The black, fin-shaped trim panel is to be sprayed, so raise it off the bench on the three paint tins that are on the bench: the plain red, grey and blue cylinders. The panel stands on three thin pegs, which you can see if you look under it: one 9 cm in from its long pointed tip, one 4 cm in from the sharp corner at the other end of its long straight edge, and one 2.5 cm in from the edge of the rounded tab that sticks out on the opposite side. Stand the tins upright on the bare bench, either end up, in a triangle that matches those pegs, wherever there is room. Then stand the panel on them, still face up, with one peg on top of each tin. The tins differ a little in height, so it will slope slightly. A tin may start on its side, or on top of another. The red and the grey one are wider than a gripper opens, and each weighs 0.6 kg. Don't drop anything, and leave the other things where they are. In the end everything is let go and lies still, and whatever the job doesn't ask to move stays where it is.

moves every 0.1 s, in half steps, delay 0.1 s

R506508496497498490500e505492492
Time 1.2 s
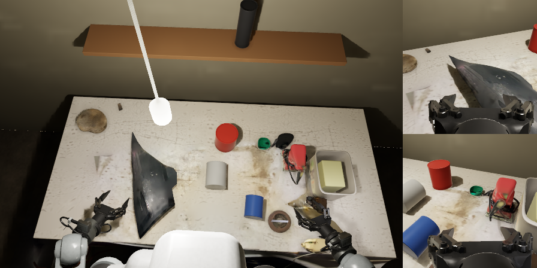C565 R606788301472558577594498535090e567770178 L416788312529557577593501464090e403747167

R517524485489490465500e516474473
R528534470479478436500e534446449
R527528466475462412500e549418432
R512512471478446401500e556398427
R476496482480430405500e557384431
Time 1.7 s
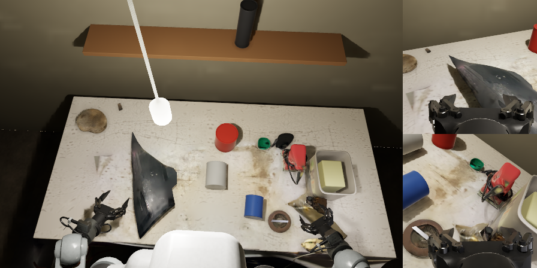C565 R613794296495576565574459554090e573759169 L416788312529557577593501464090e403747167

R437490491483422417500e558382445
R410488499489422435500e553390460
R403494496490434457500e542410475
R429500494494458476500e527442488
R465502495497482492500e512474495
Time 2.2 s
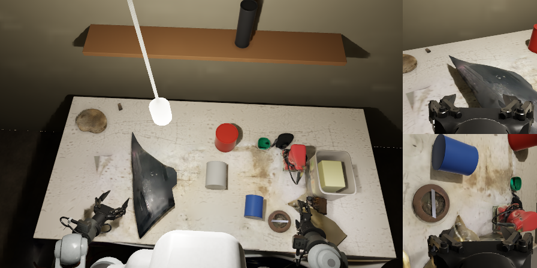C565 R598791295506580560498440580090e584736158 L416788312529557577593501464090e403747167

R490504497
hold
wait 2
R500500504500496496500e508494503
R501500514501484486500e525482508
R494500527502466474500e545468516
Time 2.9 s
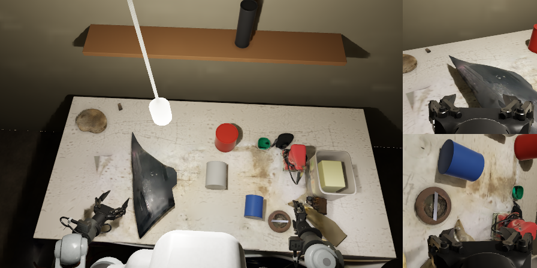C565 R596791296505580560490441580090e587732158 L416788312529557577593501464090e403747167

R481506536501450468500e564452527
R459514537501436464500e579442540
R434526529497426464500e584436551
R409542511493420468500e585438563
R399552492490420475500e580442570
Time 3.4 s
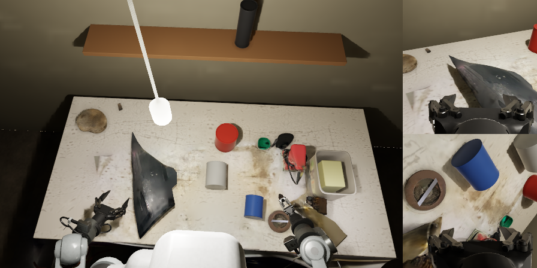C565 R586794304497578563435451558090e603720167 L416788312529557577593501464090e403747167

R399560468486424481500e568448571
R412556457485434485500e556458566
R434548453487450489500e543470555
R459530469492468495500e525480534
R485516483494488498500e511492515
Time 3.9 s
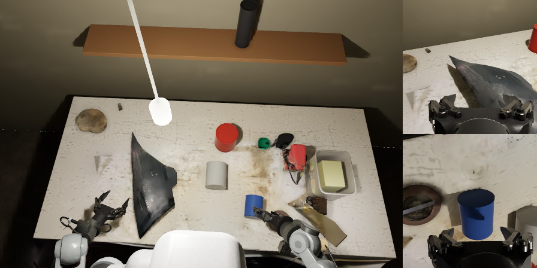C565 R565805296477585547408466516090e617710181 L416788312529557577593501464090e403747167

R498504496
hold
hold
hold
R496512506
R493524513
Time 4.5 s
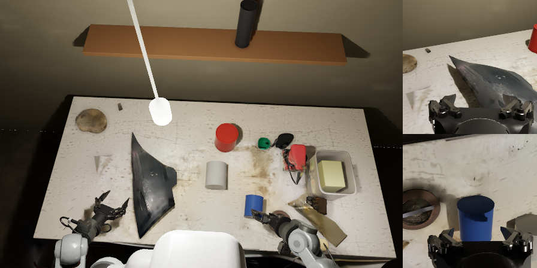C565 R564807295476586545407466514090e619709184 L416788312529557577593501464090e403747167

R490538521500502500500
R488548525
R486544519e534492577
R489536517500500500500e528490572
R489532513
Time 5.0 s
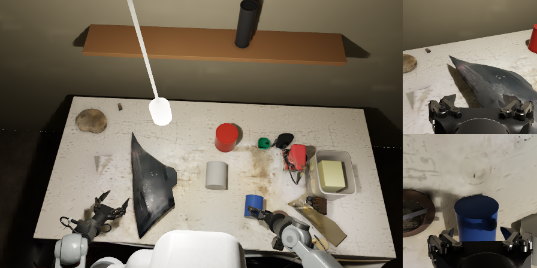C565 R562816301476585546407466516090e625709197 L416788312529557577593501464090e403747167

R491534511
R495518508
R496510506
R497510508
R497508508
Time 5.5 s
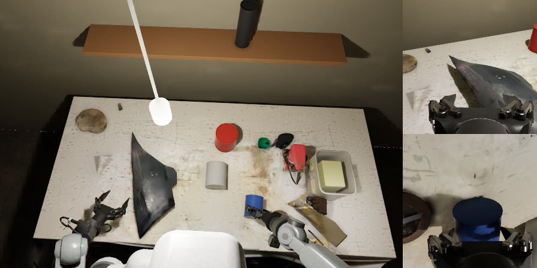C565 R560821302476586546408466516090e628707207 L416788312529557577593501464090e403747167

R498502504
R500498504500498500460
R502500504500500500460
R502498506500500500460
R502498504502500498460
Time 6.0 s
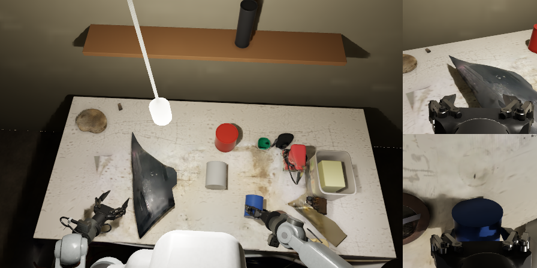C565 R560822303476586545407466516084e629707209 L416788312529557577593501464090e403747167

R502498504502500498460
R500488502
R498478502
R496470504
R496468506
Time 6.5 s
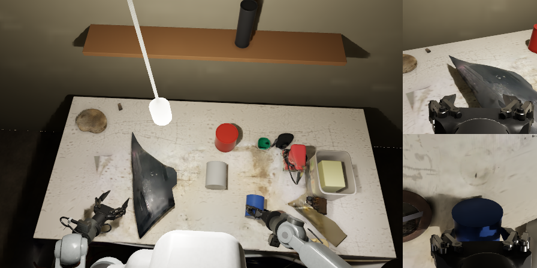C565 R561821302477586545407467516084e628708208 L416788312529557577593501464090e403747167

R496478504
R496488504
R496494502
R498496502
R498496502
R496496502
R496496502
hold
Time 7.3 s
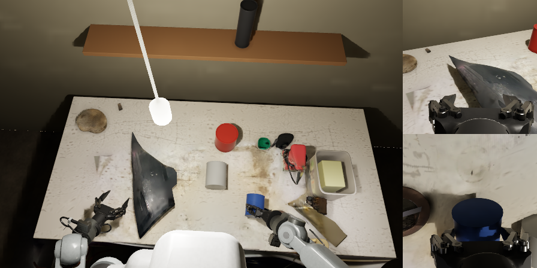C565 R560817303477586546407467516084e627708204 L416788312529557577593501464090e403747167

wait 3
R498486504498500502490
R495472506
R482452530496506506490
R470442545491510511490
R457434564491508513490
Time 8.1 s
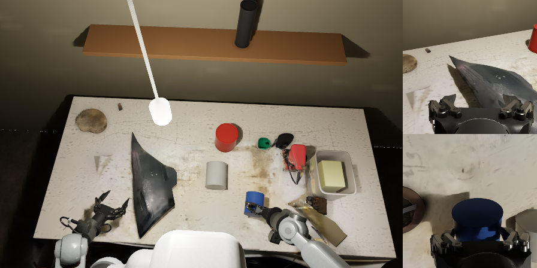C565 R558812305475587542409463521084e628708206 L416788312529557577593501464090e403747167

R452434572491510515490
R454436574493512515490
R456438574493510513490
R454440572493512515490
R454438574495514516490
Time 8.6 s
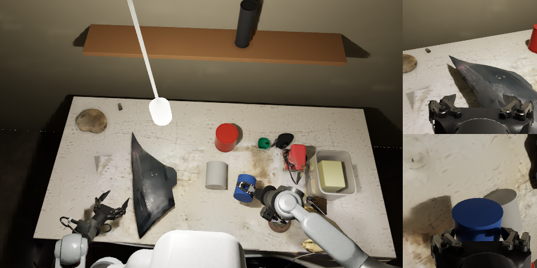C565 R546796320466586537420453537084e631704227 L416788312529557577593501464090e403747167

R454442572495514518490
R454446574495516518490
R456458572497516518490
R457470566497514518490
R466484551497512514490
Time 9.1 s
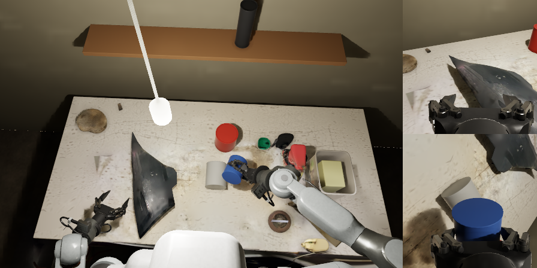C565 R534784337457581539437442551084e629696245 L416788312529557577593501464090e403747167

R464492551497514516490
R456494556496516522490
R466498549497514518490
R466500551497514516490
R458500556496518522490
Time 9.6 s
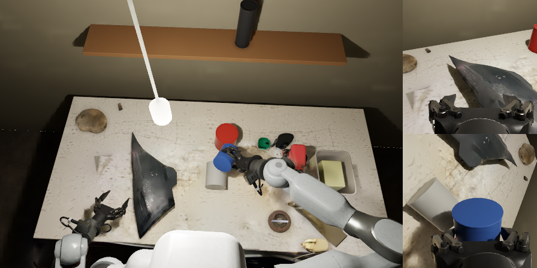C565 R525782350450575543455435561084e626693257 L416788312529557577593501464090e403747167

R464498547497514518490
R466502545497514518490
R458500554496518524490
R467498543497514518490
R467500543497514518490
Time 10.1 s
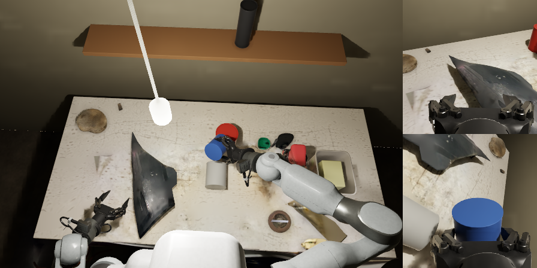C565 R516781362444567550478431569084e621695267 L416788312529557577593501464090e403747167

R458498554496520524490
R469498543497512516490
R465500539497512518490
R458496554496520526490
R451496560494522531490
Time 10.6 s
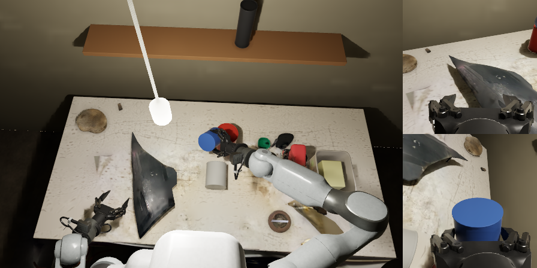C565 R509781373441558556502432573084e617700275 L416788312529557577593501464090e403747167

R449498558492522531490
R451510558492524529490
R450520556492522529490
R466516531495512518490
R468522529495510516490
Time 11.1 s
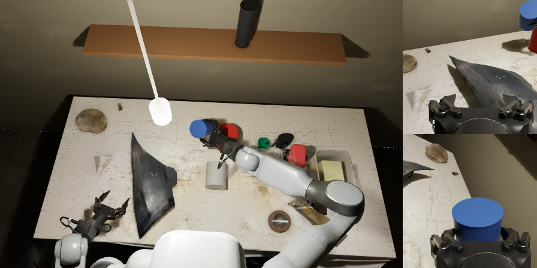C565 R499784387441548565533441574084e609709285 L416788312529557577593501464090e403747167

R465528543494518523490
R469526537495514518490
R462532531493512519490
R462532545492518525490
R467524537493514519490
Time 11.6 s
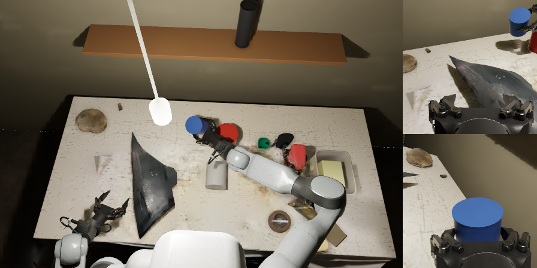C565 R494793396444544570552453571084e601719291 L416788312529557577593501464090e403747167

R464528531491514519490
R464530545490518525490
R469522535493512519490
R465524533493514519490
R463528543490520525490
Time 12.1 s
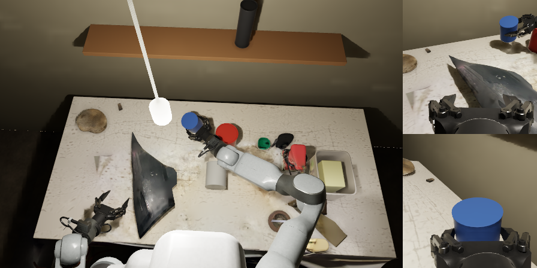C565 R487802404447542574568469566084e591730296 L416788312529557577593501464090e403747167

R469520533493514519490
R464522529491512519490
R467524541488516523490
R471518532491512517490
R470516523495510512490
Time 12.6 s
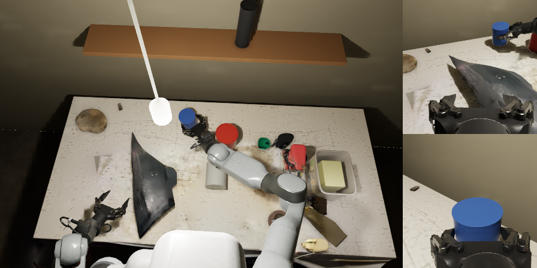C565 R482810412452541577581488557084e580739298 L416788312529557577593501464090e403747167

R474514524495510512490
R478514522495508512490
R479510518497506510490
R485502513501504508490
R489500507
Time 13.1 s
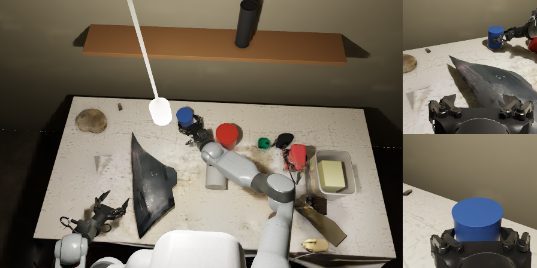C565 R478816416454542578586497551084e572744299 L416788312529557577593501464090e403747167

R491502507
R493504507500500502490
R491500507
R490500505500500504490
R492502503
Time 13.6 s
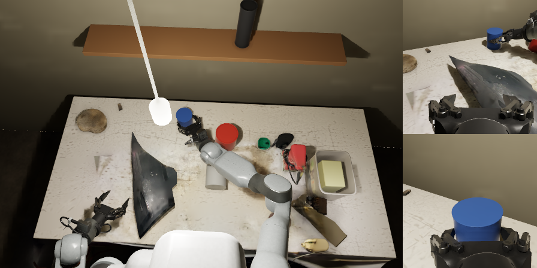C565 R478818417454542578586499551084e570746299 L416788312529557577593501464090e403747167

R494504500
R496508500
R496506500
R498506498
R498506496
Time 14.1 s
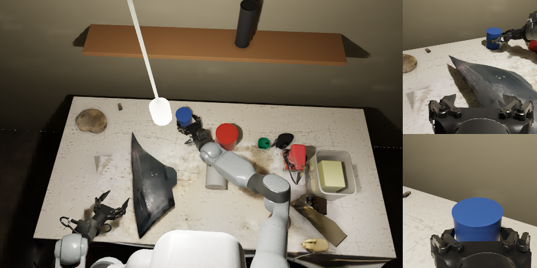C565 R477818418454541579586500550084e569746299 L416788312529557577593501464090e403747167

R498506496
R498506496
R498506496
R498506498
R498506498
R498506496
R500506496
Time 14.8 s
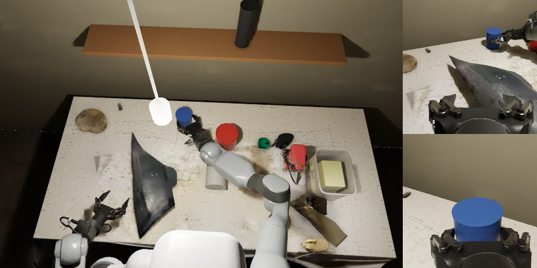C565 R477818418454541579586500551084e568747299 L416788312529557577593501464090e403747167

R500506496
R500506496500500500514
R500504498500500500506
R500504498500500500506
R500492504
R500490506
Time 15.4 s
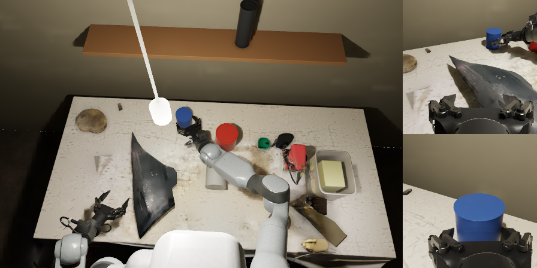C565 R477820417454541578586500551089e568747299 L416788312529557577593501464090e403747167

R502492506
R502494504
R507492493
R513488485
R524482470
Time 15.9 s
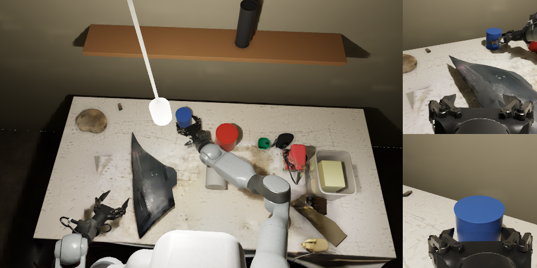C565 R477818416454541579586500551089e570747298 L416788312529557577593501464090e403747167

R531476457
R533460457
R533446461
R528416470
R526396474
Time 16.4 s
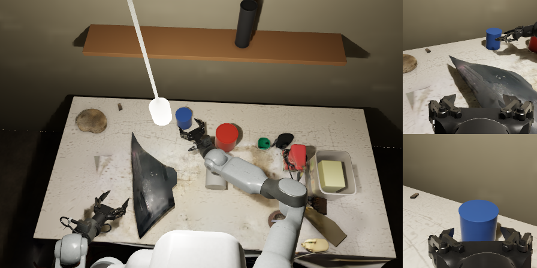C565 R482809406454541579586500551089e583743295 L416788312529557577593501464090e403747167

R519406484
R517428491
R512468495
R508486499
R506500500
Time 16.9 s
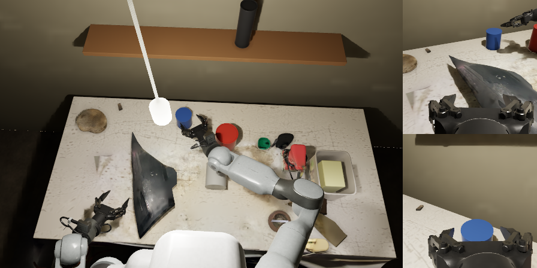C565 R485792403453540579586500551089e591736293 L416788312529557577593501464090e403747167

R506502500
R506502502
R506502502
hold
hold
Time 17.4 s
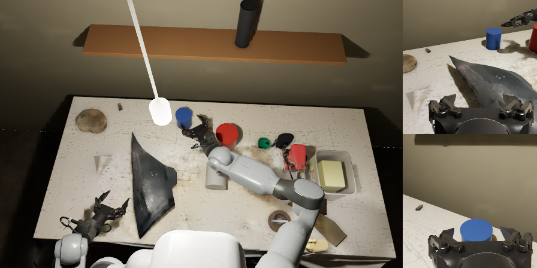C565 R485792403454540579586500551089e592736293 L416788312529557577593501464090e403747167

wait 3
Le496498500
L498500504500502502500e486496505
L497500510500504506500e469490511
L495502514501506510500e453484516
L497502518501510512500e440478523
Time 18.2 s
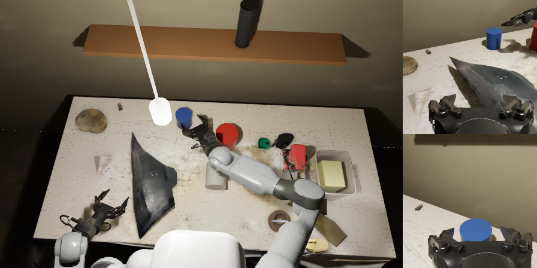C565 R485792403454540579586500551089e592736293 L415787313529557577592504462090e398745169

L498502522501512514500e428472532
L498502528501514516500e419466541
L500502530499516518500e414460551
L505502536502516520500e411454561
L511502539502518522500e408446574
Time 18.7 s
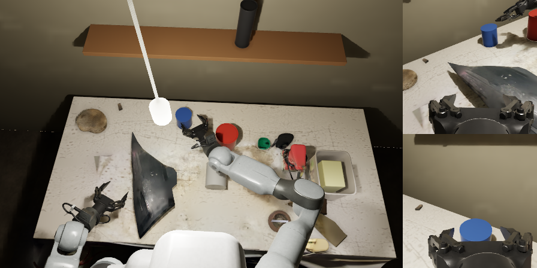C565 R485792403454540579586500551089e592736293 L415787321529560574586518452090e379736179

L519504541502520522500e409440586
L524504544504522522500e416436597
L532506544504524522500e423430611
L540508545504524522500e432428622
L550508544506526522500e445428633
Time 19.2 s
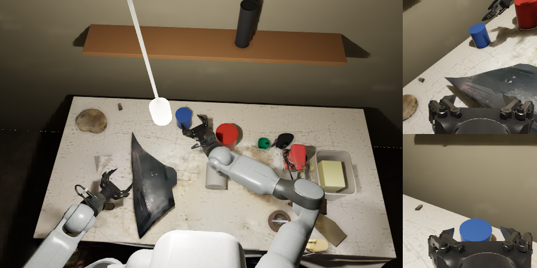C565 R485792403454540579586500551089e592736293 L421787332530563571570536438090e358721204

L558510541506526520500e459428640
L565514539506526520500e476430648
L573516534508528519500e490434653
L580516528507528517500e508438652
L588516525507528515500e525442655
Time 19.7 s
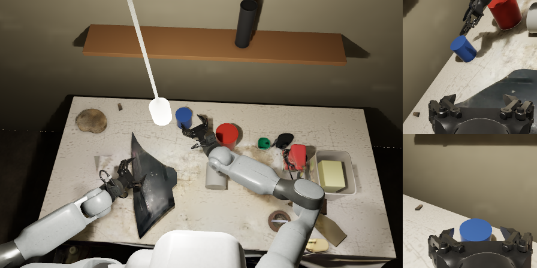C565 R485792403454540579586500551089e592736293 L438789343535564568546551428090e351703241

L592518519509528515500e540446651
L593520510509526513500e554456642
L596524500507526511500e565462635
L596524496507526511500e574468624
L594524490507526509500e581476612
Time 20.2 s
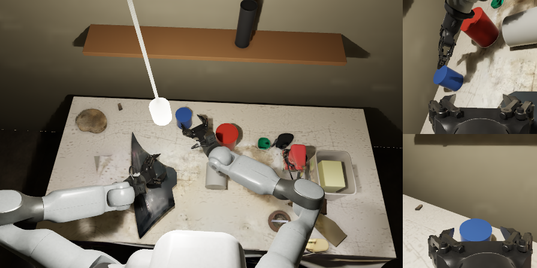C565 R485792403454540579586500551089e592736293 L463793347544563564521562424090e363691278

L591522485509524507500e584480599
L585522481508522505500e585486587
L580520477506520504500e584490575
L570518478504518504500e579492562
L564516477504516504500e572496550
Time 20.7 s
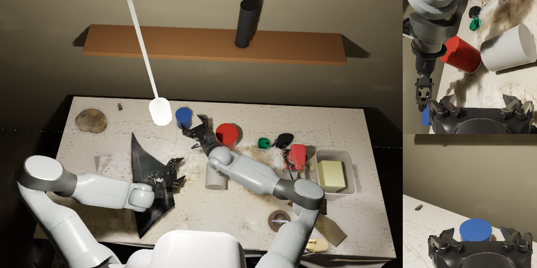C565 R485792403454540579586500551089e592736293 L485797343553561559503568427090e384687301

L552514478504514502500e562500541
L541512481504512502500e551500530
L527508488502508502500e538500521
L517506493e521502512
L506504498e508502505
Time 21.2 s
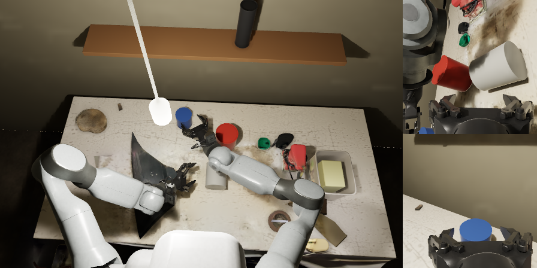C565 R485792403454540579586500551089e592736293 L497799338558560555494570429090e397686310

hold
hold
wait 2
R504498500500500498500e502498500
R518494501505498494500e512494495
R536486503513496491500e523486488
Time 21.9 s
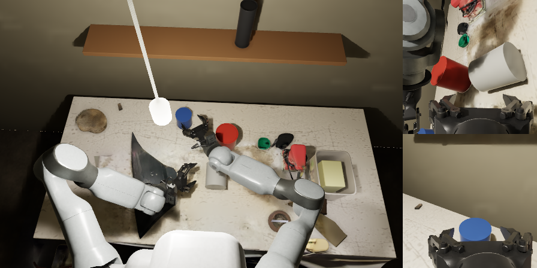C565 R486792403454541579586498551089e593735292 L497800338558560555494570429090e398686310

R556482501519496486500e537480481
R574478498522494480500e548474472
R583474489524492476500e557470463
R593472482526490474500e563464455
R596472470528486472500e566460444
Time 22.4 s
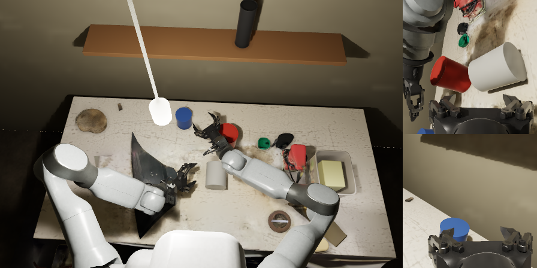C565 R501787402454533583580475554089e603730286 L497800338558560555494570429090e398686310

R599476458530486469500e569456436
R598480444528484470500e568454428
R592486428523482468500e566454420
R588490419523480466500e561452413
R579496407521478468500e555454407
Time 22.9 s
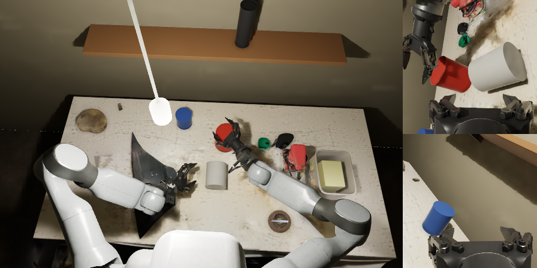C565 R522781388448525582559441555089e618719269 L497800338558560555494570429090e398686310

R572504398516478469500e548456404
R565508390514480471500e542458400
R555508387512480473500e534462399
R545516386508480475500e526468402
R537514393508482477500e519472408
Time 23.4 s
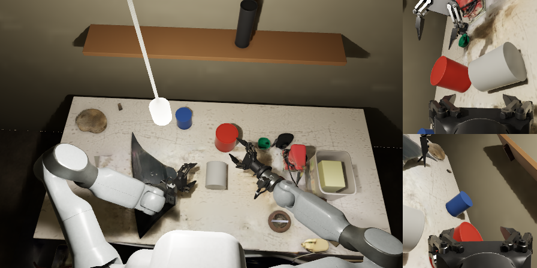C565 R536783361439529573527421555089e628709247 L497800338558560555494570429090e398686310

R530516399507484481500e511474415
R520514406505486484500e508478423
R515512418503488486500e503482434
R509510433501490490500e502486446
R506508451500492494500e499490462
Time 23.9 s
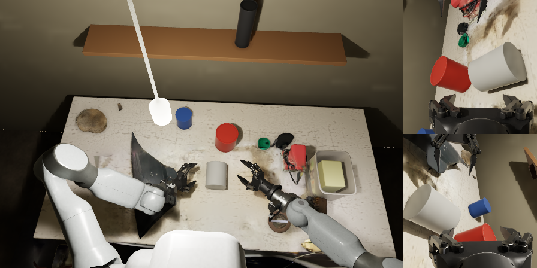C565 R541787338434536566506415553089e631704228 L497800338558560555494570429090e398686310

R502506470500496496500e500496476
R501500490e499498488
R498496498
R498496500
R498498498
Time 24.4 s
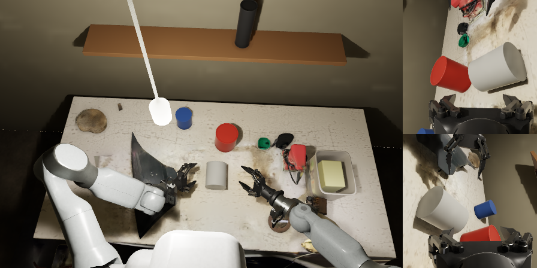C565 R542788333434538564503415553089e631703223 L497800338558560555494570429090e398686310

R496498498
R496498498
hold
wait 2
R496512500500500500488 L502508500502500500483
R494524502500500500488 L502516500502500500483
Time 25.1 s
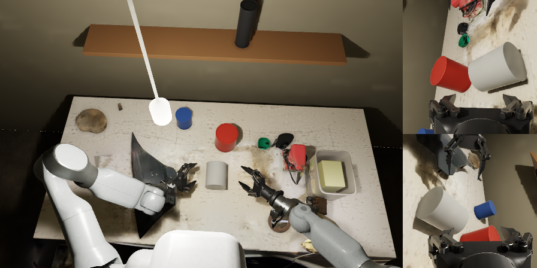C565 R542788333434538565503415553088e631703224 L497800338558560555495571429087e398687310

R490554503498498500479 L506532500500500500471
R486572503498498500485 L508542501500500500480
R488556497498498498491 L506528500500500500488
R486556495498498498485 L506528500500500500480
R486564503500500500487 L508536501500498500482
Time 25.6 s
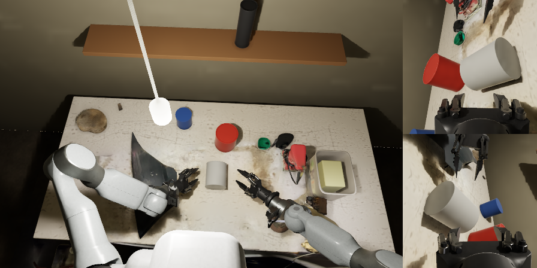C565 R540799334434537565503415552065e630706235 L498807338558560555495571429054e401693313

R486556497498498500491 L506530500500498500488
R482558497496496500484 L508528501500500500480
R484566503498498500486 L512534503500500500482
R486552499498498498490 L508524503500500500487
R478540502498498498484 L514516505500500498483
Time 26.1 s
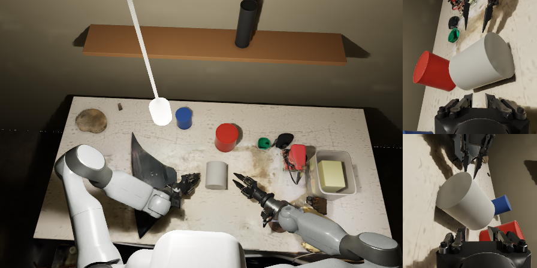C565 R538812335433537565503415552042e628712247 L500816338557560556495571429024e405700315

R475534512498500500486 L523514510500500498485
R465528513498498502490 L529514508500500500491
R463516511 L529508508
R473506508 L524504504
R480502504 L516502503
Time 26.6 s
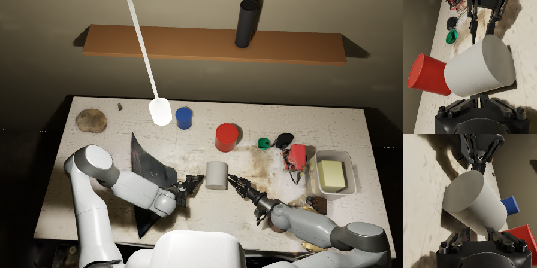C565 R532818338433538564503415553028e625717255 L506819339558560556495571429005e410704316

R482498497 L516496499500502498500
R475494492500496502500 L520490494
R467490489498494506500 L525486492500504494500
R459486485499492508500 L533482487501506492500
R455484484499492508500 L535480487501506492500
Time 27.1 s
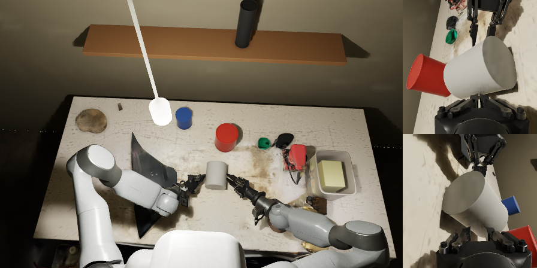C565 R531818338434538564502415553027e625717256 L507819340557560556495571429005e411705317

R451482484501490508500 L537480485499506492500
R451480484501490508500 L537478485499506492500
R451478486501490508500 L537478487501506492500
R451468486501490508500 L537466487501508492500
R451456486501490510500 L539456487501508490500
R451448488501492510500 L537448487501506490500
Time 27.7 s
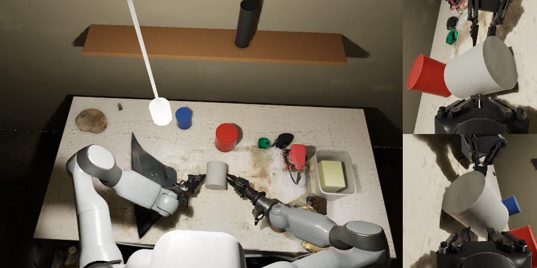C565 R531818338434538564502415553027e625717256 L507818340557560556495571429005e411704317

R451446486501490508500 L537448487501506490500
R451454488503490508500 L539456489501506490500
R453464490503492510500 L539464489501506492500
R451472488503492510500 L537472487501506492500
R451474488503490510500 L537474487501508490500
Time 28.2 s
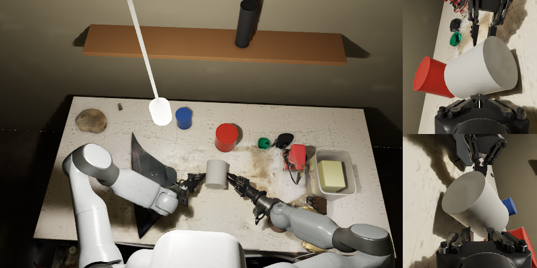C565 R531814338434538564503415553027e626715253 L507814340557560556495571429005e410701317

R451474488501490508500 L537474487501508490500
R451474488501490508500 L537474487501506492500
R451474488503490508500 L537474487501506492500
R451474486503490510500 L537474487501506492500
R451474486501490510500 L537474487501508490500
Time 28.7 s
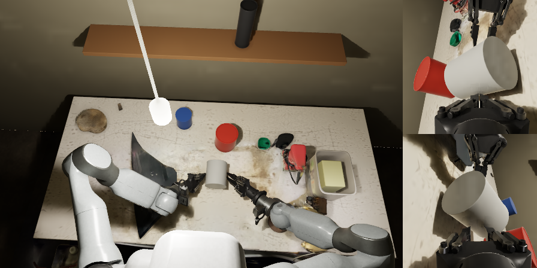C565 R531814338434538564502415553027e626715253 L507814340557560556495571429005e410701316

R451474486501490508500 L537474487501508490500
R451474488501490508500 L537474487501506490500
R451474488503492510500 L539474489501506492500
R451474486503492510500 L539474489501506492500
R451474486501490508500 L537476487501508492500
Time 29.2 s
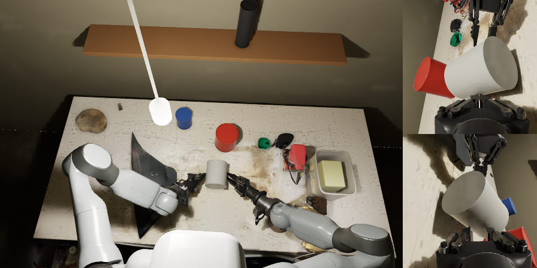C565 R531814338434538565503415553027e626715253 L507814340557560556496571429005e410701316

R449474488501490508500 L537476487501508492500
R449472488501490508500 L537474489501506490500
R451472488501490510500 L537474489501506490500
R451472486503490510500 L537474489501506490500
R451472486503490510500 L537474489501506490500
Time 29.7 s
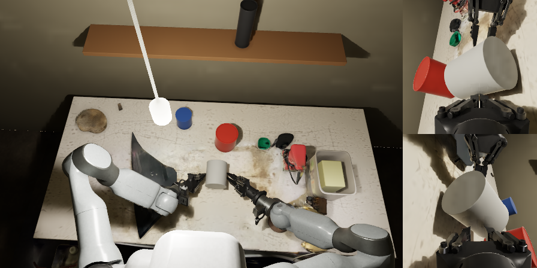C565 R531814338434539564502415553027e626715253 L507814340557560556495571429005e410701316

R451474486501490510500 L537474489501508490500
R451474488501490508500 L537474489501508492500
R451474486501490508500 L537474487501506492500
R451472486501490510500 L537474487501506492500
R451474486501490510500 L537474487501506490500
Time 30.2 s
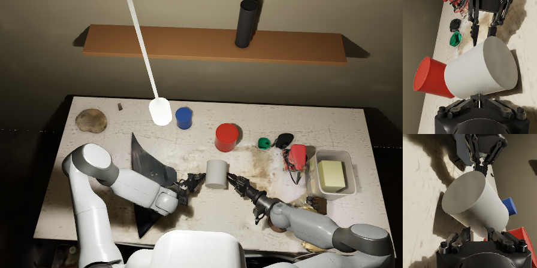C565 R531814338434539564502415553027e626715253 L507814340557560556495570429005e410701316

R451474486501492510500 L537474489501506490500
R451474486503492510500 L539474489501508490500
R451474488503490510500 L537474489501508492500
R451474488501490508500 L537474487501506492500
R449474488501490508500 L537476487501506492500
R451474488501490508500 L537476487501506490500
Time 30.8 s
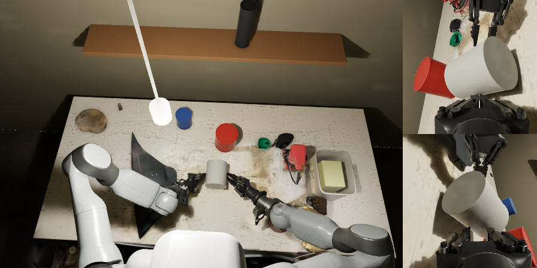C565 R531814338434538564503415553027e626715253 L507814340557560556495570429005e410701316

R451474488503490510500 L537474487501506490500
R451472488503490510500 L537474489501506490500
R451474486501490508500 L537474487501508492500
R451474486501490508500 L537476487501508492500
R451472488501490510500 L537474489503506490500
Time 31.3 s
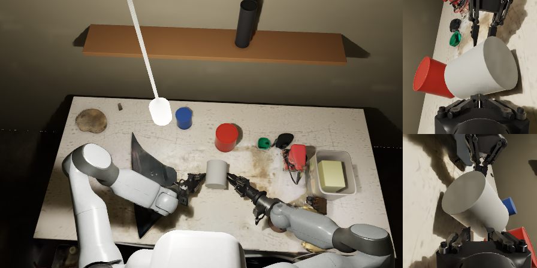C565 R531814338434538564502415553027e626715253 L507814340557560556495570429005e410701316

R451472488501492510500 L537474489503506490500
R451474486501490510500 L537474487501508492500
R451474486503490510500 L537474487501508492500
R451474486503490508500 L537476487501508492500
R451474486501490508500 L537476487501506492500
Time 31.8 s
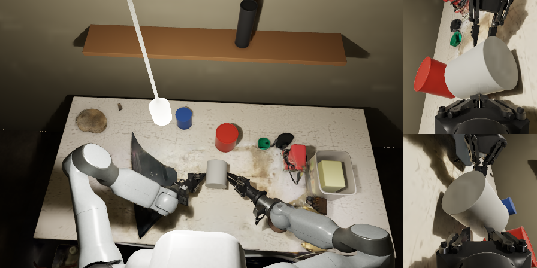C565 R531814338434538565503415553027e626715253 L507814340557560556496571429005e410701316

R451474486501490508500 L537476487501506492500
R451474486501490510500 L537476487501506490500
R451474488501492510500 L537474487501508490500
R451474488501492510500 L537474487501508492500
R451472486503490508500 L537474487501506492500
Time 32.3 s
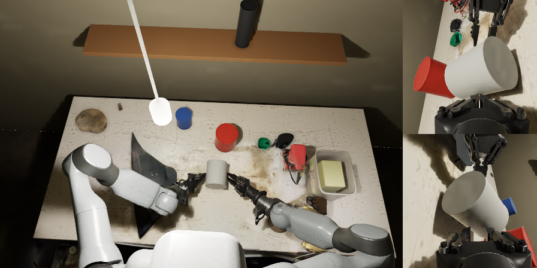C565 R531814338434538564503415553027e626715253 L507814340557560556496571429005e410701316

R449474486503490508500 L537476487501506492500
R451474486501490508500 L537476487501506490500
R451474486501490510500 L537476487501508490500
R451472488501490510500 L537474489501508492500
R451472488501490510500 L537474489501506492500
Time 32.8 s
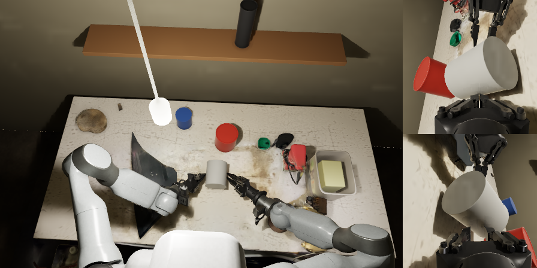C565 R531814338434539564502415553027e626715253 L507814340557560556495571429005e410701316

R451472488503490510500 L537474487501506490500
R451474488503492508500 L539474487501506490500
R451474488501492508500 L539474487501508492500
R451474486501490510500 L537476487501508492500
R449466484497490510500 L537468485497506490500
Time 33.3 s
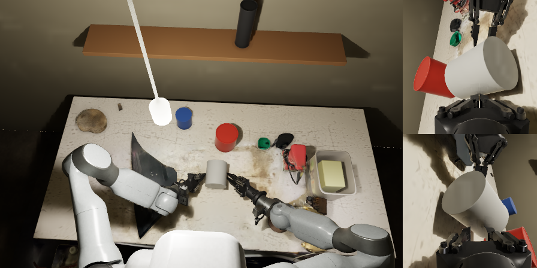C565 R531814338434539564502415553027e626714253 L507814340557560556495571429005e409700316

R449458484493490509500 L537460483493506491500
R446450480483490509500 L535452481481508491500
R446444476473490512500 L534448479471508492500
R444440476469490513500 L532444479467506493500
R446442478467490511500 L532446479467506491500
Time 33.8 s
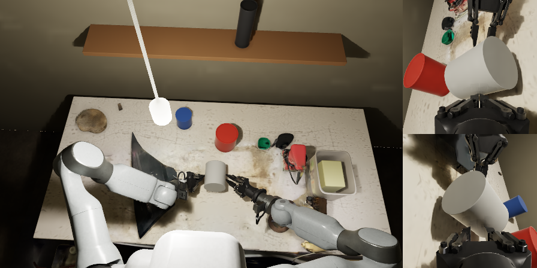C565 R529812335433549556503427568027e628710249 L505812337556571544494556417005e406692315

R446444478467492511500 L533450481465506491500
R446444480469492511500 L531454485465506491500
R446446482469492511500 L529456486467506491500
R446448482469492511500 L529458486465504493500
R447452484469492511500 L527462486465504493500
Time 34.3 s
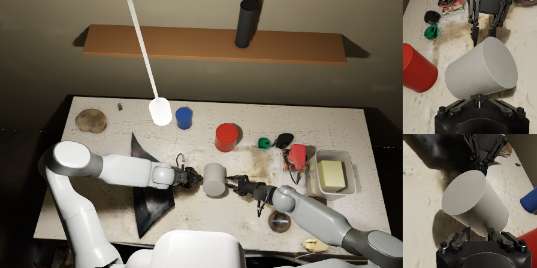C565 R527808330433564536505455589027e629706247 L504808332555582517493524403005e402683311

R447456488469490513500 L527466488465504493500
R449460488467492513500 L527470488465504493500
R451464490467492511500 L527472490465504493500
R451468490469492509500 L527476486463502493500
R453470492469492509500 L527478486463502493500
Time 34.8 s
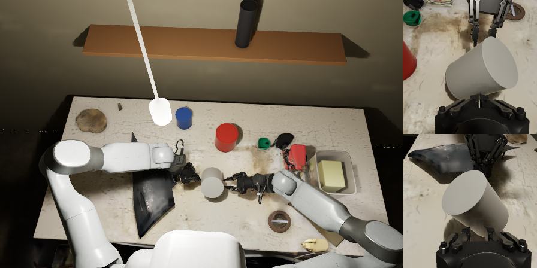C565 R525806326430571512506488599027e627705255 L501806328553584487493490401005e404682312

R453472490467494511500 L527480486463502493500
R453476494465496511500 L527482486463500493500
R453478494465494511500 L527486486463500493500
R453480494467494511500 L525488484461502493500
R453484494465496511500 L525492482459500493500
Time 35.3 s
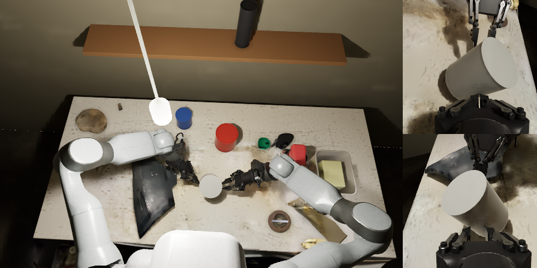C565 R523807322429569488505523597027e621705267 L499806325552576460494457410005e410689315

R453486494465496511500 L525494482459500493500
R454492496469496511500 L525498484463500495500
R454494498471498508500 L525502484467498495500
R458498499481498510500 L527504488477498494500e522552504
R460498503493498509500 L527504490487500493500
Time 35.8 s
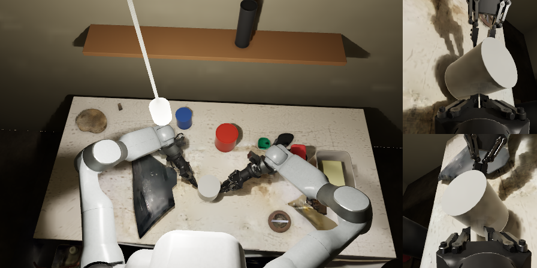C565 R521810320428562468505551586027e614709279 L497810322551561440496432427005e418702319

R464494505497500508500 L531496491493500491500
R466490505499500508500 L530492494497500492500
R470488504501498508500 L527488492497500492500
R472486504501498508500 L527488492497502492500
R472488504501498508500 L525490492497502492500
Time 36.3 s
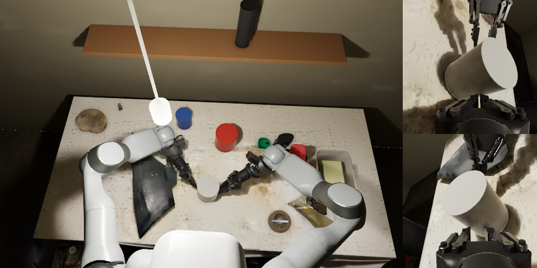C565 R521814320428561466505553585027e612711282 L497814322551560438496430429005e419707319

R472488504501498508500 L523490492498502494500
R472488504501498508500 L523490492498500494500
R472488504501500508500 L523490492498500494500
R472486502502500506500 L523488492498500494500
R472484504502500506500 L523486492498500494500
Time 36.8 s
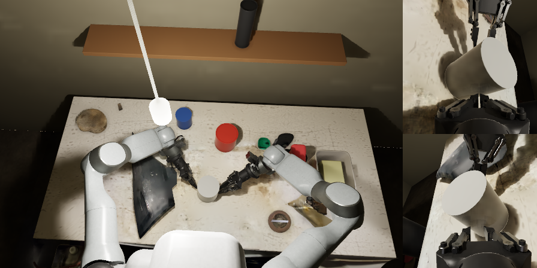C565 R521815320428560466505553584027e611712283 L497815322551560438496430429005e420709319

R474482504500498506500 L523484492497500492500
R474482504500498506500 L525484492497500492500
R474482504500498506500 L525484492498500494500
R474482502501498508500 L523484492498500494500
R474482504503500508500 L523484492498500494500
R474482504502500506500 L525484492497500492500
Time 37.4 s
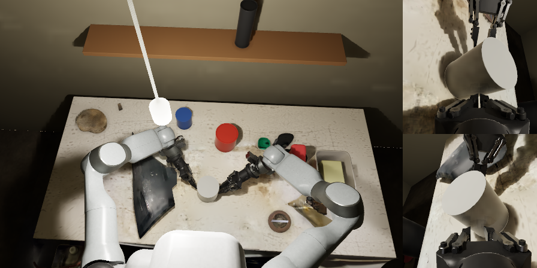C565 R521815320428560466505553585027e611712283 L497816322551560438496430429005e420709319

R474482502500500506500 L525484492497500492500
R474482504500498506500 L523484492497500492500
R474482504500498506500 L525484492498500494500
R484490503500500504500 L514490495498500496500
R494498502500500502500 L502498496498502500500
R504498502 L498498496
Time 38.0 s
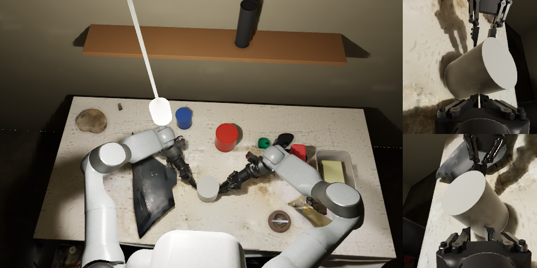C565 R521815320428560466505553585027e611712282 L497816322551560438496430429005e420709319

R514498501 L492498497
R526476500500500500515 L478492498500500498519
R534456499500502500515 L468486501500500500519
R524418504502502500526 L470462500500500500538
R516396503502500500518 L478440500500500500528
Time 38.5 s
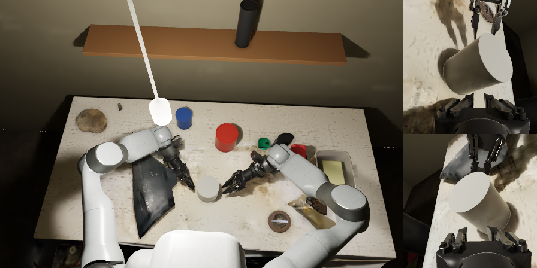C565 R525809319428560466505554584042e614709279 L493813321551559437495429430026e417706318

R509380507502500502525 L484428499500500500532
R511382507502500502517 L488424499500502500518
R508406505504500502511 L492440497500502500510
R504430506 L494460498
R502464502e503478492 L496482496
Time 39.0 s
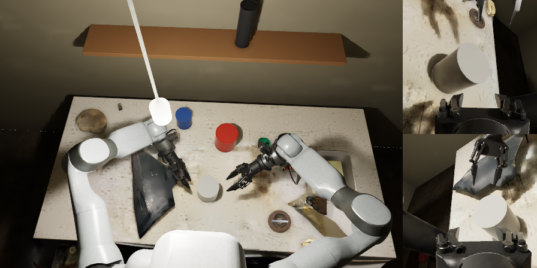C565 R527784320428560466504553585070e619700271 L490798322550560437495430429062e411695317

R500486504e498484500 L498492498
hold
hold
hold
hold
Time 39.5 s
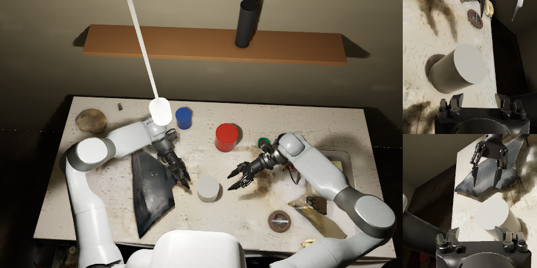C565 R528781320427560467504553585070e620697270 L489796322550559437495429429062e410693316

hold
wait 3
L494500504500498500500e494500496
L475498518502490500500e477494492
L449496536504482502500e457484483
L420494551506474505500e438478473
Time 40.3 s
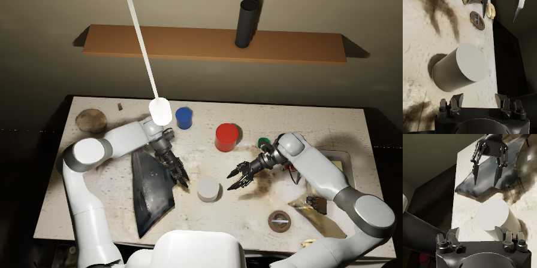C565 R528781320427560466504553585070e620697270 L486796324553560440499430429062e406692314

L399490560508466505500e423472460
L379486562508460505500e407470445
L360486560508454505500e398472432
L348484553508448501500e393476414
L341486539506444500500e389484399
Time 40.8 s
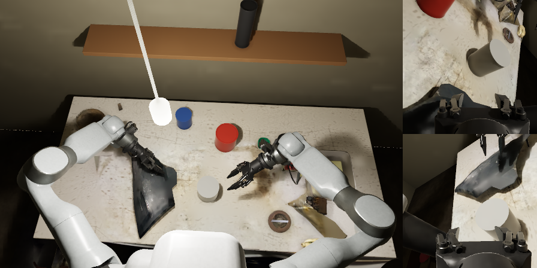C565 R528781320427560466504553585070e620697270 L456792339568565466527435429062e385686301

L339490521506442498500e392494384
L346494505504440494500e399506370
L359502487501438488500e408522361
L377512474501438484500e422538356
L399524462498440480500e438554355
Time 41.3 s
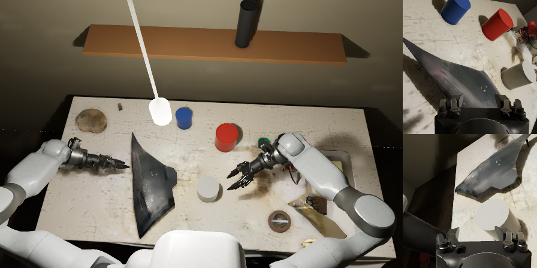C565 R528781320427560466504553585070e620697270 L416791343578561510557435451062e360688269

L428532456498446474500e454570359
L456538453496448472500e471582366
L480542455496452470500e486588375
L505540461497458466500e502586396
L528542470495464466500e513590413
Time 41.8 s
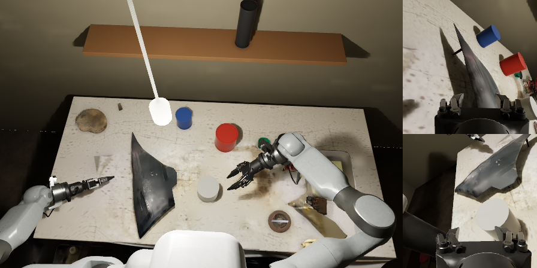C565 R528781320427560466504553585070e620697270 L401800332577543546556419482062e350708234

L542538475495468468500e522592420
L553528484496474470500e527584434
L553524490496480472500e528574450
L548516496498486476500e527562466
L538512497499490484500e522546476
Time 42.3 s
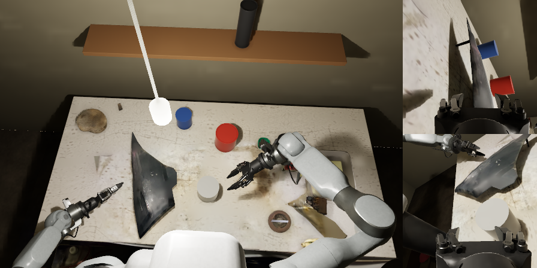C565 R528781320427560466504553585070e620697270 L412809327573525564535406497062e356728217

L522504500499494492500e513524487
L508500501e506508496
hold
hold
hold
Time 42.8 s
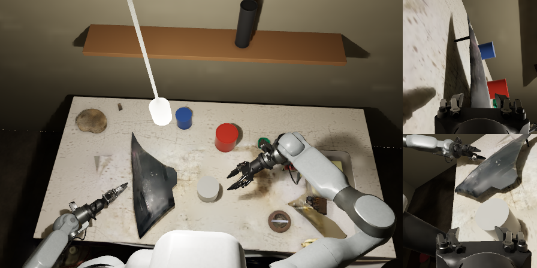C565 R528781320427560466504553585070e620697270 L416810327572521566529404499062e358733213

hold
R494500495498500502500e500500500
R471502484499500508500e498502504
R441502471499500516500e495502508
R414502451496500524500e493504515
R393496439492502531500e489506519
R380490432487508533500e488508523
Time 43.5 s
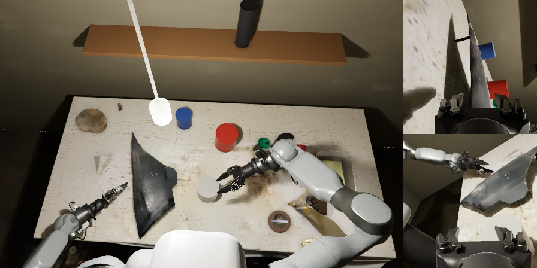C565 R514780315418548468498553585070e619697272 L416810327572521566529404499062e358733213

R374482432483516536500e486508523
R379478438477526534500e484510523
R391480449470534531500e484510525
R409488463466540523500e482512526
R430506478459546515500e482512526
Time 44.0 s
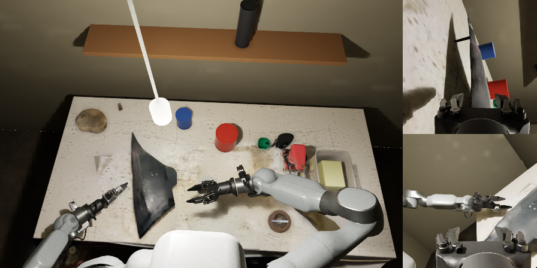C565 R484774306402517487501566575070e615699278 L416810327572521566529404499062e358733213

R453524486456548508500e482512524
R475546486456548498500e484512523
R495560482457544491500e484510519
R510568477459540487500e485510517
R518566472465532487500e489510515
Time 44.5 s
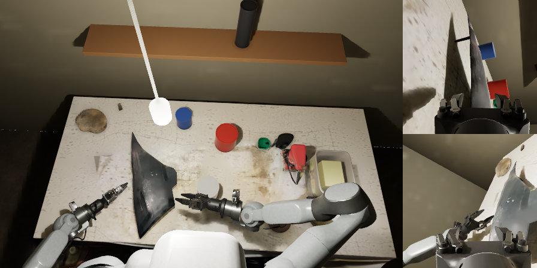C565 R478784307406519527529587541070e611702283 L416810327572521566529404499062e358733213

R518552470473522488500e491508511
R510534477483512493500e495504506
R503512486492504499500e498502502
R499502492
R498498496
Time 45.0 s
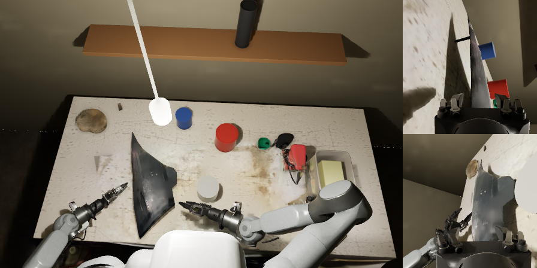C565 R481793303412530537540589521070e609703285 L416810327572521566529404499062e358733213

hold
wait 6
R496514502 L504502504
R490530503 L509502507
R484554505 L515504515
R478568504e481568512 L522506518
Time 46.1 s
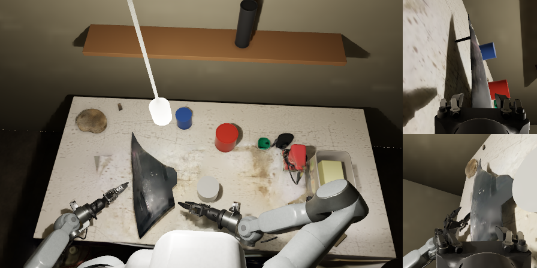C565 R480796304412530537539590521070e608706287 L417810328572521566530405499062e359735214

R484554501e492558501 L517504515e497504516
R480554504 L517504515e497504518
R471560510 L520506518
R457552514 L520504518
R449534512e471550510 L517504515
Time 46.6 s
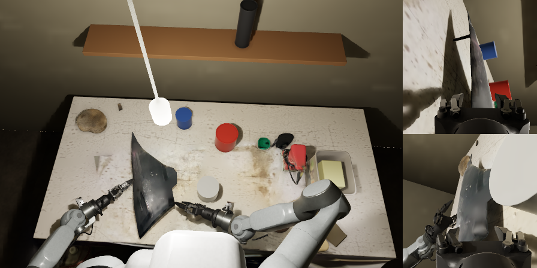C565 R474810306412530537540590520070e602719290 L422812332572521566530404499062e359738217

R453520512e482542501 L515504515
R463514511 L515504513e499506514
R471512508 L513502513e497502516
R471512508 L513502511
R478510506 L509500509
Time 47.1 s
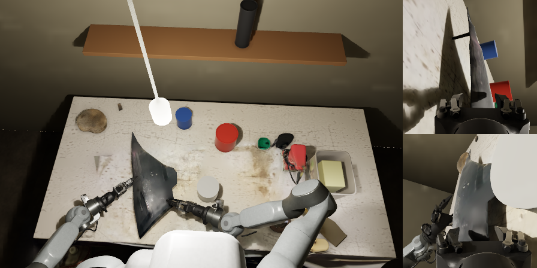C565 R465814310412530537539590521070e597728292 L426813336572521566530404499062e360741219

R482508503e501522490 L506500505
R492506501e507518487 L504500502
R502504502
R504506502500500498460 L500500500500500498460
R504504500500500498460 L500500500500500498460
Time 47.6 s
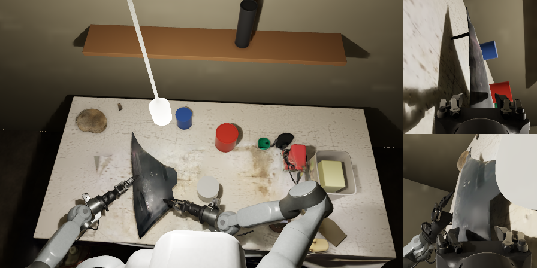C565 R462815310412530536539590521065e596731292 L427813337572521566529404499057e361742220

R502502502500500500460 L500500500500500500460
R502502500500500500460 L500502500498500500468
R502502500500500500460 L500502500500500500468
R500502500500500500460 L500502500500500500468
R500488502 L504492496e490484505
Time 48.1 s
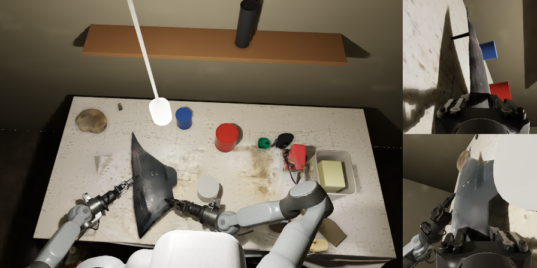C565 R462816310412530536539590521042e596730292 L427813337572521566529404499034e361742220

R498476504 L505482494498502500490e484472505
R498470504 L506476496
R498470506e519494486 L506474496
R498480506e515500487 L506484496
R500488506 L508494497
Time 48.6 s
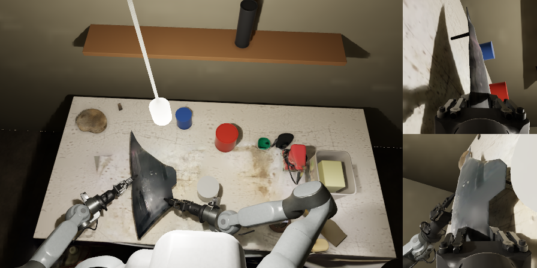C565 R462811310412531536540590520042e598728291 L427809337572521566529404499034e358737221

R500494504 L506500496
R498494504 L506500496
R498496506 L506500496
R498496506 L506500496
R498496504 L506500496
R498496504 L506500496
R503482508 L508486499
R507468511 L512474501
R520444522504498500490 L525448510500500498490
R532426529 L536432517
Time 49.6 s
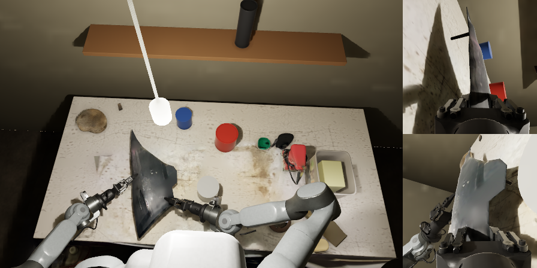C565 R463807311412531535540590520042e601725289 L428805337572521566529404500034e357734221

R541416535502498500490e555430463 L546420522502498498490
R545416534502498498490 L548422524
R551418540502498498490 L552424526502498496490
R554420544502496498490 L557424530
R560426547 L561430533502498496490
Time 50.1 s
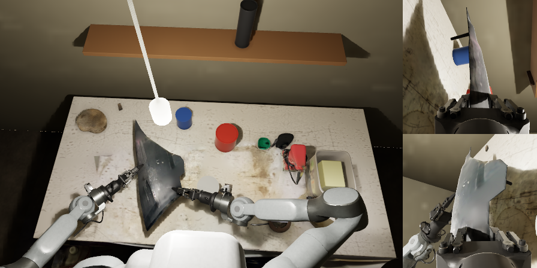C565 R474789318411533533541589521042e613710280 L438788344570521568527404501034e355729223

R562430551504498500490 L565434537502498496490
R562450549502496498490 L565456537502498496490
R560464549 L561470535502498496490
R547476540502498500490 L550482528500498496490
R549484540502498500490 L550488528500498496490
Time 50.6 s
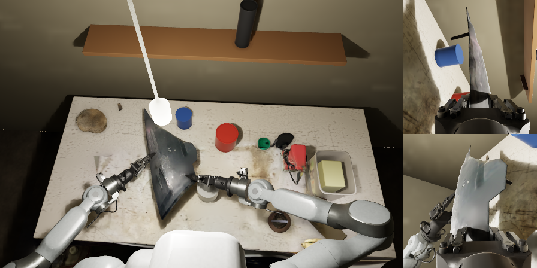C565 R488778329411535529542588522042e621700268 L452778353568519570525403502034e359739227

R556488544502496498490 L557494532500496496490
R552490542 L552496528
R550492542502498498490 L553496530502498496490
R554494544502496498490 L559498533500498496490
R550492542 L553498530500498496490
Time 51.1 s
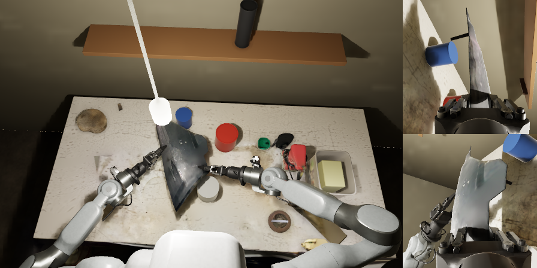C565 R502777338411537526543587523042e623697264 L464777361566518573523403503034e367753233

R549492540502496498490 L553496530500498496490
R556494544 L559500531500496494490
R549492540500496498490 L552498528
R547494540e490480521 L551498530500498496490
R552492546502496498490e484476527 L555496536500498496490
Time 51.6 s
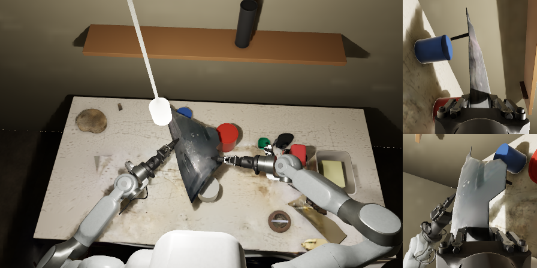C565 R515776347410538524543587524041e623696264 L477778369564517575521402504034e378765240

R547496540502496496490 L553500530
R543500539502496496490 L548504528500498496490
R541506537 L546510526498496498490
R532508529500496498490e479484534 L538512519
R517520517e477484536 L525520510
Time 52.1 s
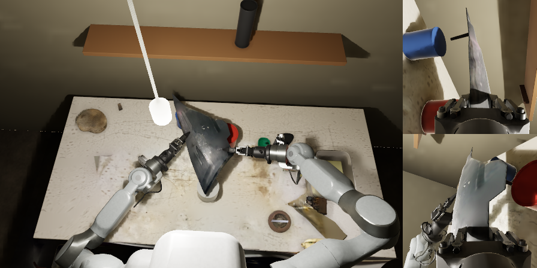C565 R527776357410539521544586526041e620693269 L489779377562516577519402505034e388772248

R507526511 L514526505
R502528506 L510528501500500498490
R500520504 L508520499
R498516502e486490519 L506518500
R498514502e484486521 L504514500
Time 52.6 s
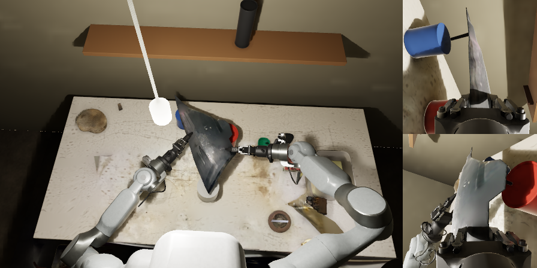C565 R529781358410540520544586526041e617692274 L491784378562516577518402505034e391774249

R498512500 L504512500
R498510500 L502510500
R498512500 L502510498
R498510500 L502508498
R498510500e487488517 L502508498
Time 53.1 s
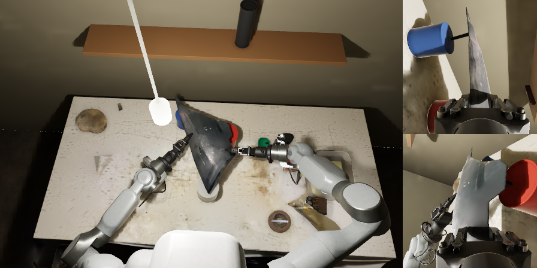C565 R529784359410540520544586526041e615691277 L491786378562515577518402505034e392775249

R498510500e485486517 L502508500
R498506500 L502506500
hold
hold
hold
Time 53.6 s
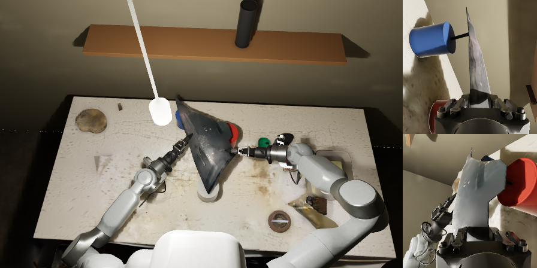C565 R529785359410540520544586526041e613690279 L491788378562515577518402505034e392775249

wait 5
R500502500498500498530 L504500498500500500529
R500502500498500498530 L504500498500500500529
R498500500500500500527 L502500500500500500526
R500500498500500500511 L492496505500498500509
L494496504
L494496504
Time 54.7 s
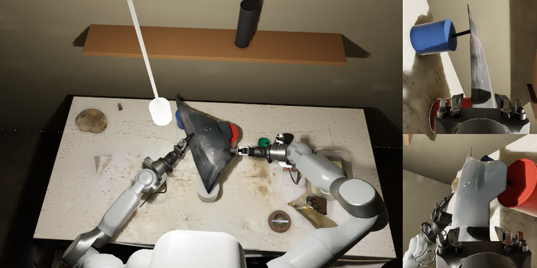C565 R529785359411540520545585527070e613690280 L492788378562516576518402506062e392775249

L496498502
hold
R512498497 L490496495
R522494496 L483496489
R536484495 L474494476
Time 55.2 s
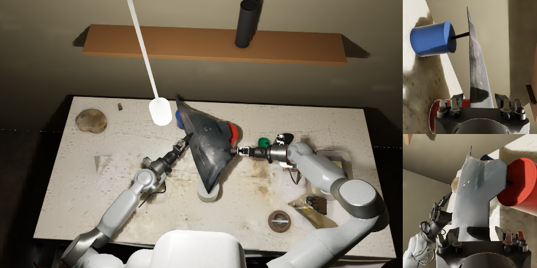C565 R530785358411541520545585526070e613689279 L490788378562516577518402506062e391774248

R546478494 L471490464
R552466494e510470477 L471478458
R550456494e508464477 L473468460
R542434497 L475440464
R536414495 L477420468
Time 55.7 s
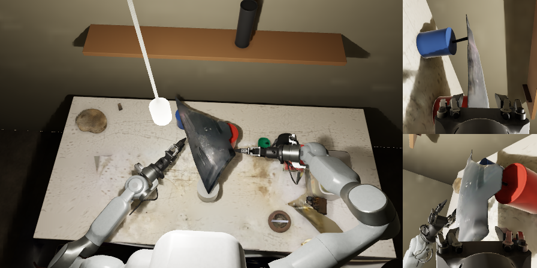C565 R541778356411541519545586526070e616684274 L482783369562516577518402506062e383770241

R528422500 L486422477
R520438502e493452487 L493444483
R508470499e486462503 L497474490
R502492500 L500492496
hold
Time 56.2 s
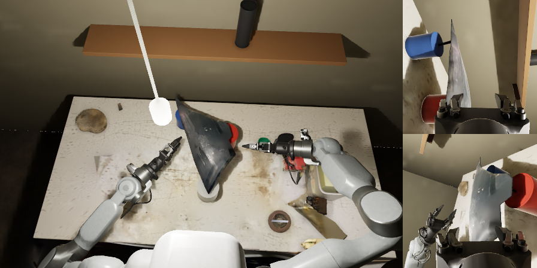C565 R546764355411541520545586526070e617676268 L480769365562516577518402505062e377765238

hold
hold
hold
hold
hold
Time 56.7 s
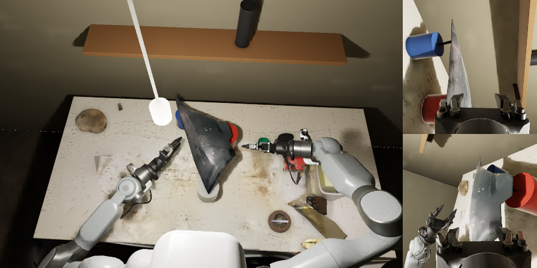C565 R546764355411541520545585526070e617675268 L480770365562516577518402505062e377765238

hold
hold
hold
hold
hold
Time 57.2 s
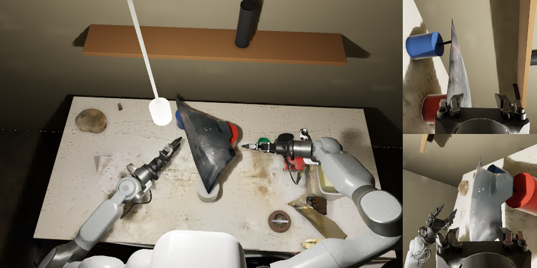C565 R546764355411541520545585526070e616675268 L480770365562516577518402506062e377765238

hold
hold
hold
hold
hold
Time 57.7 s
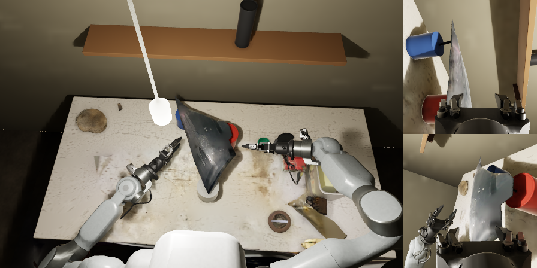C565 R546764355411541520545585526070e616675268 L480770365562516577518402506062e377765238

done
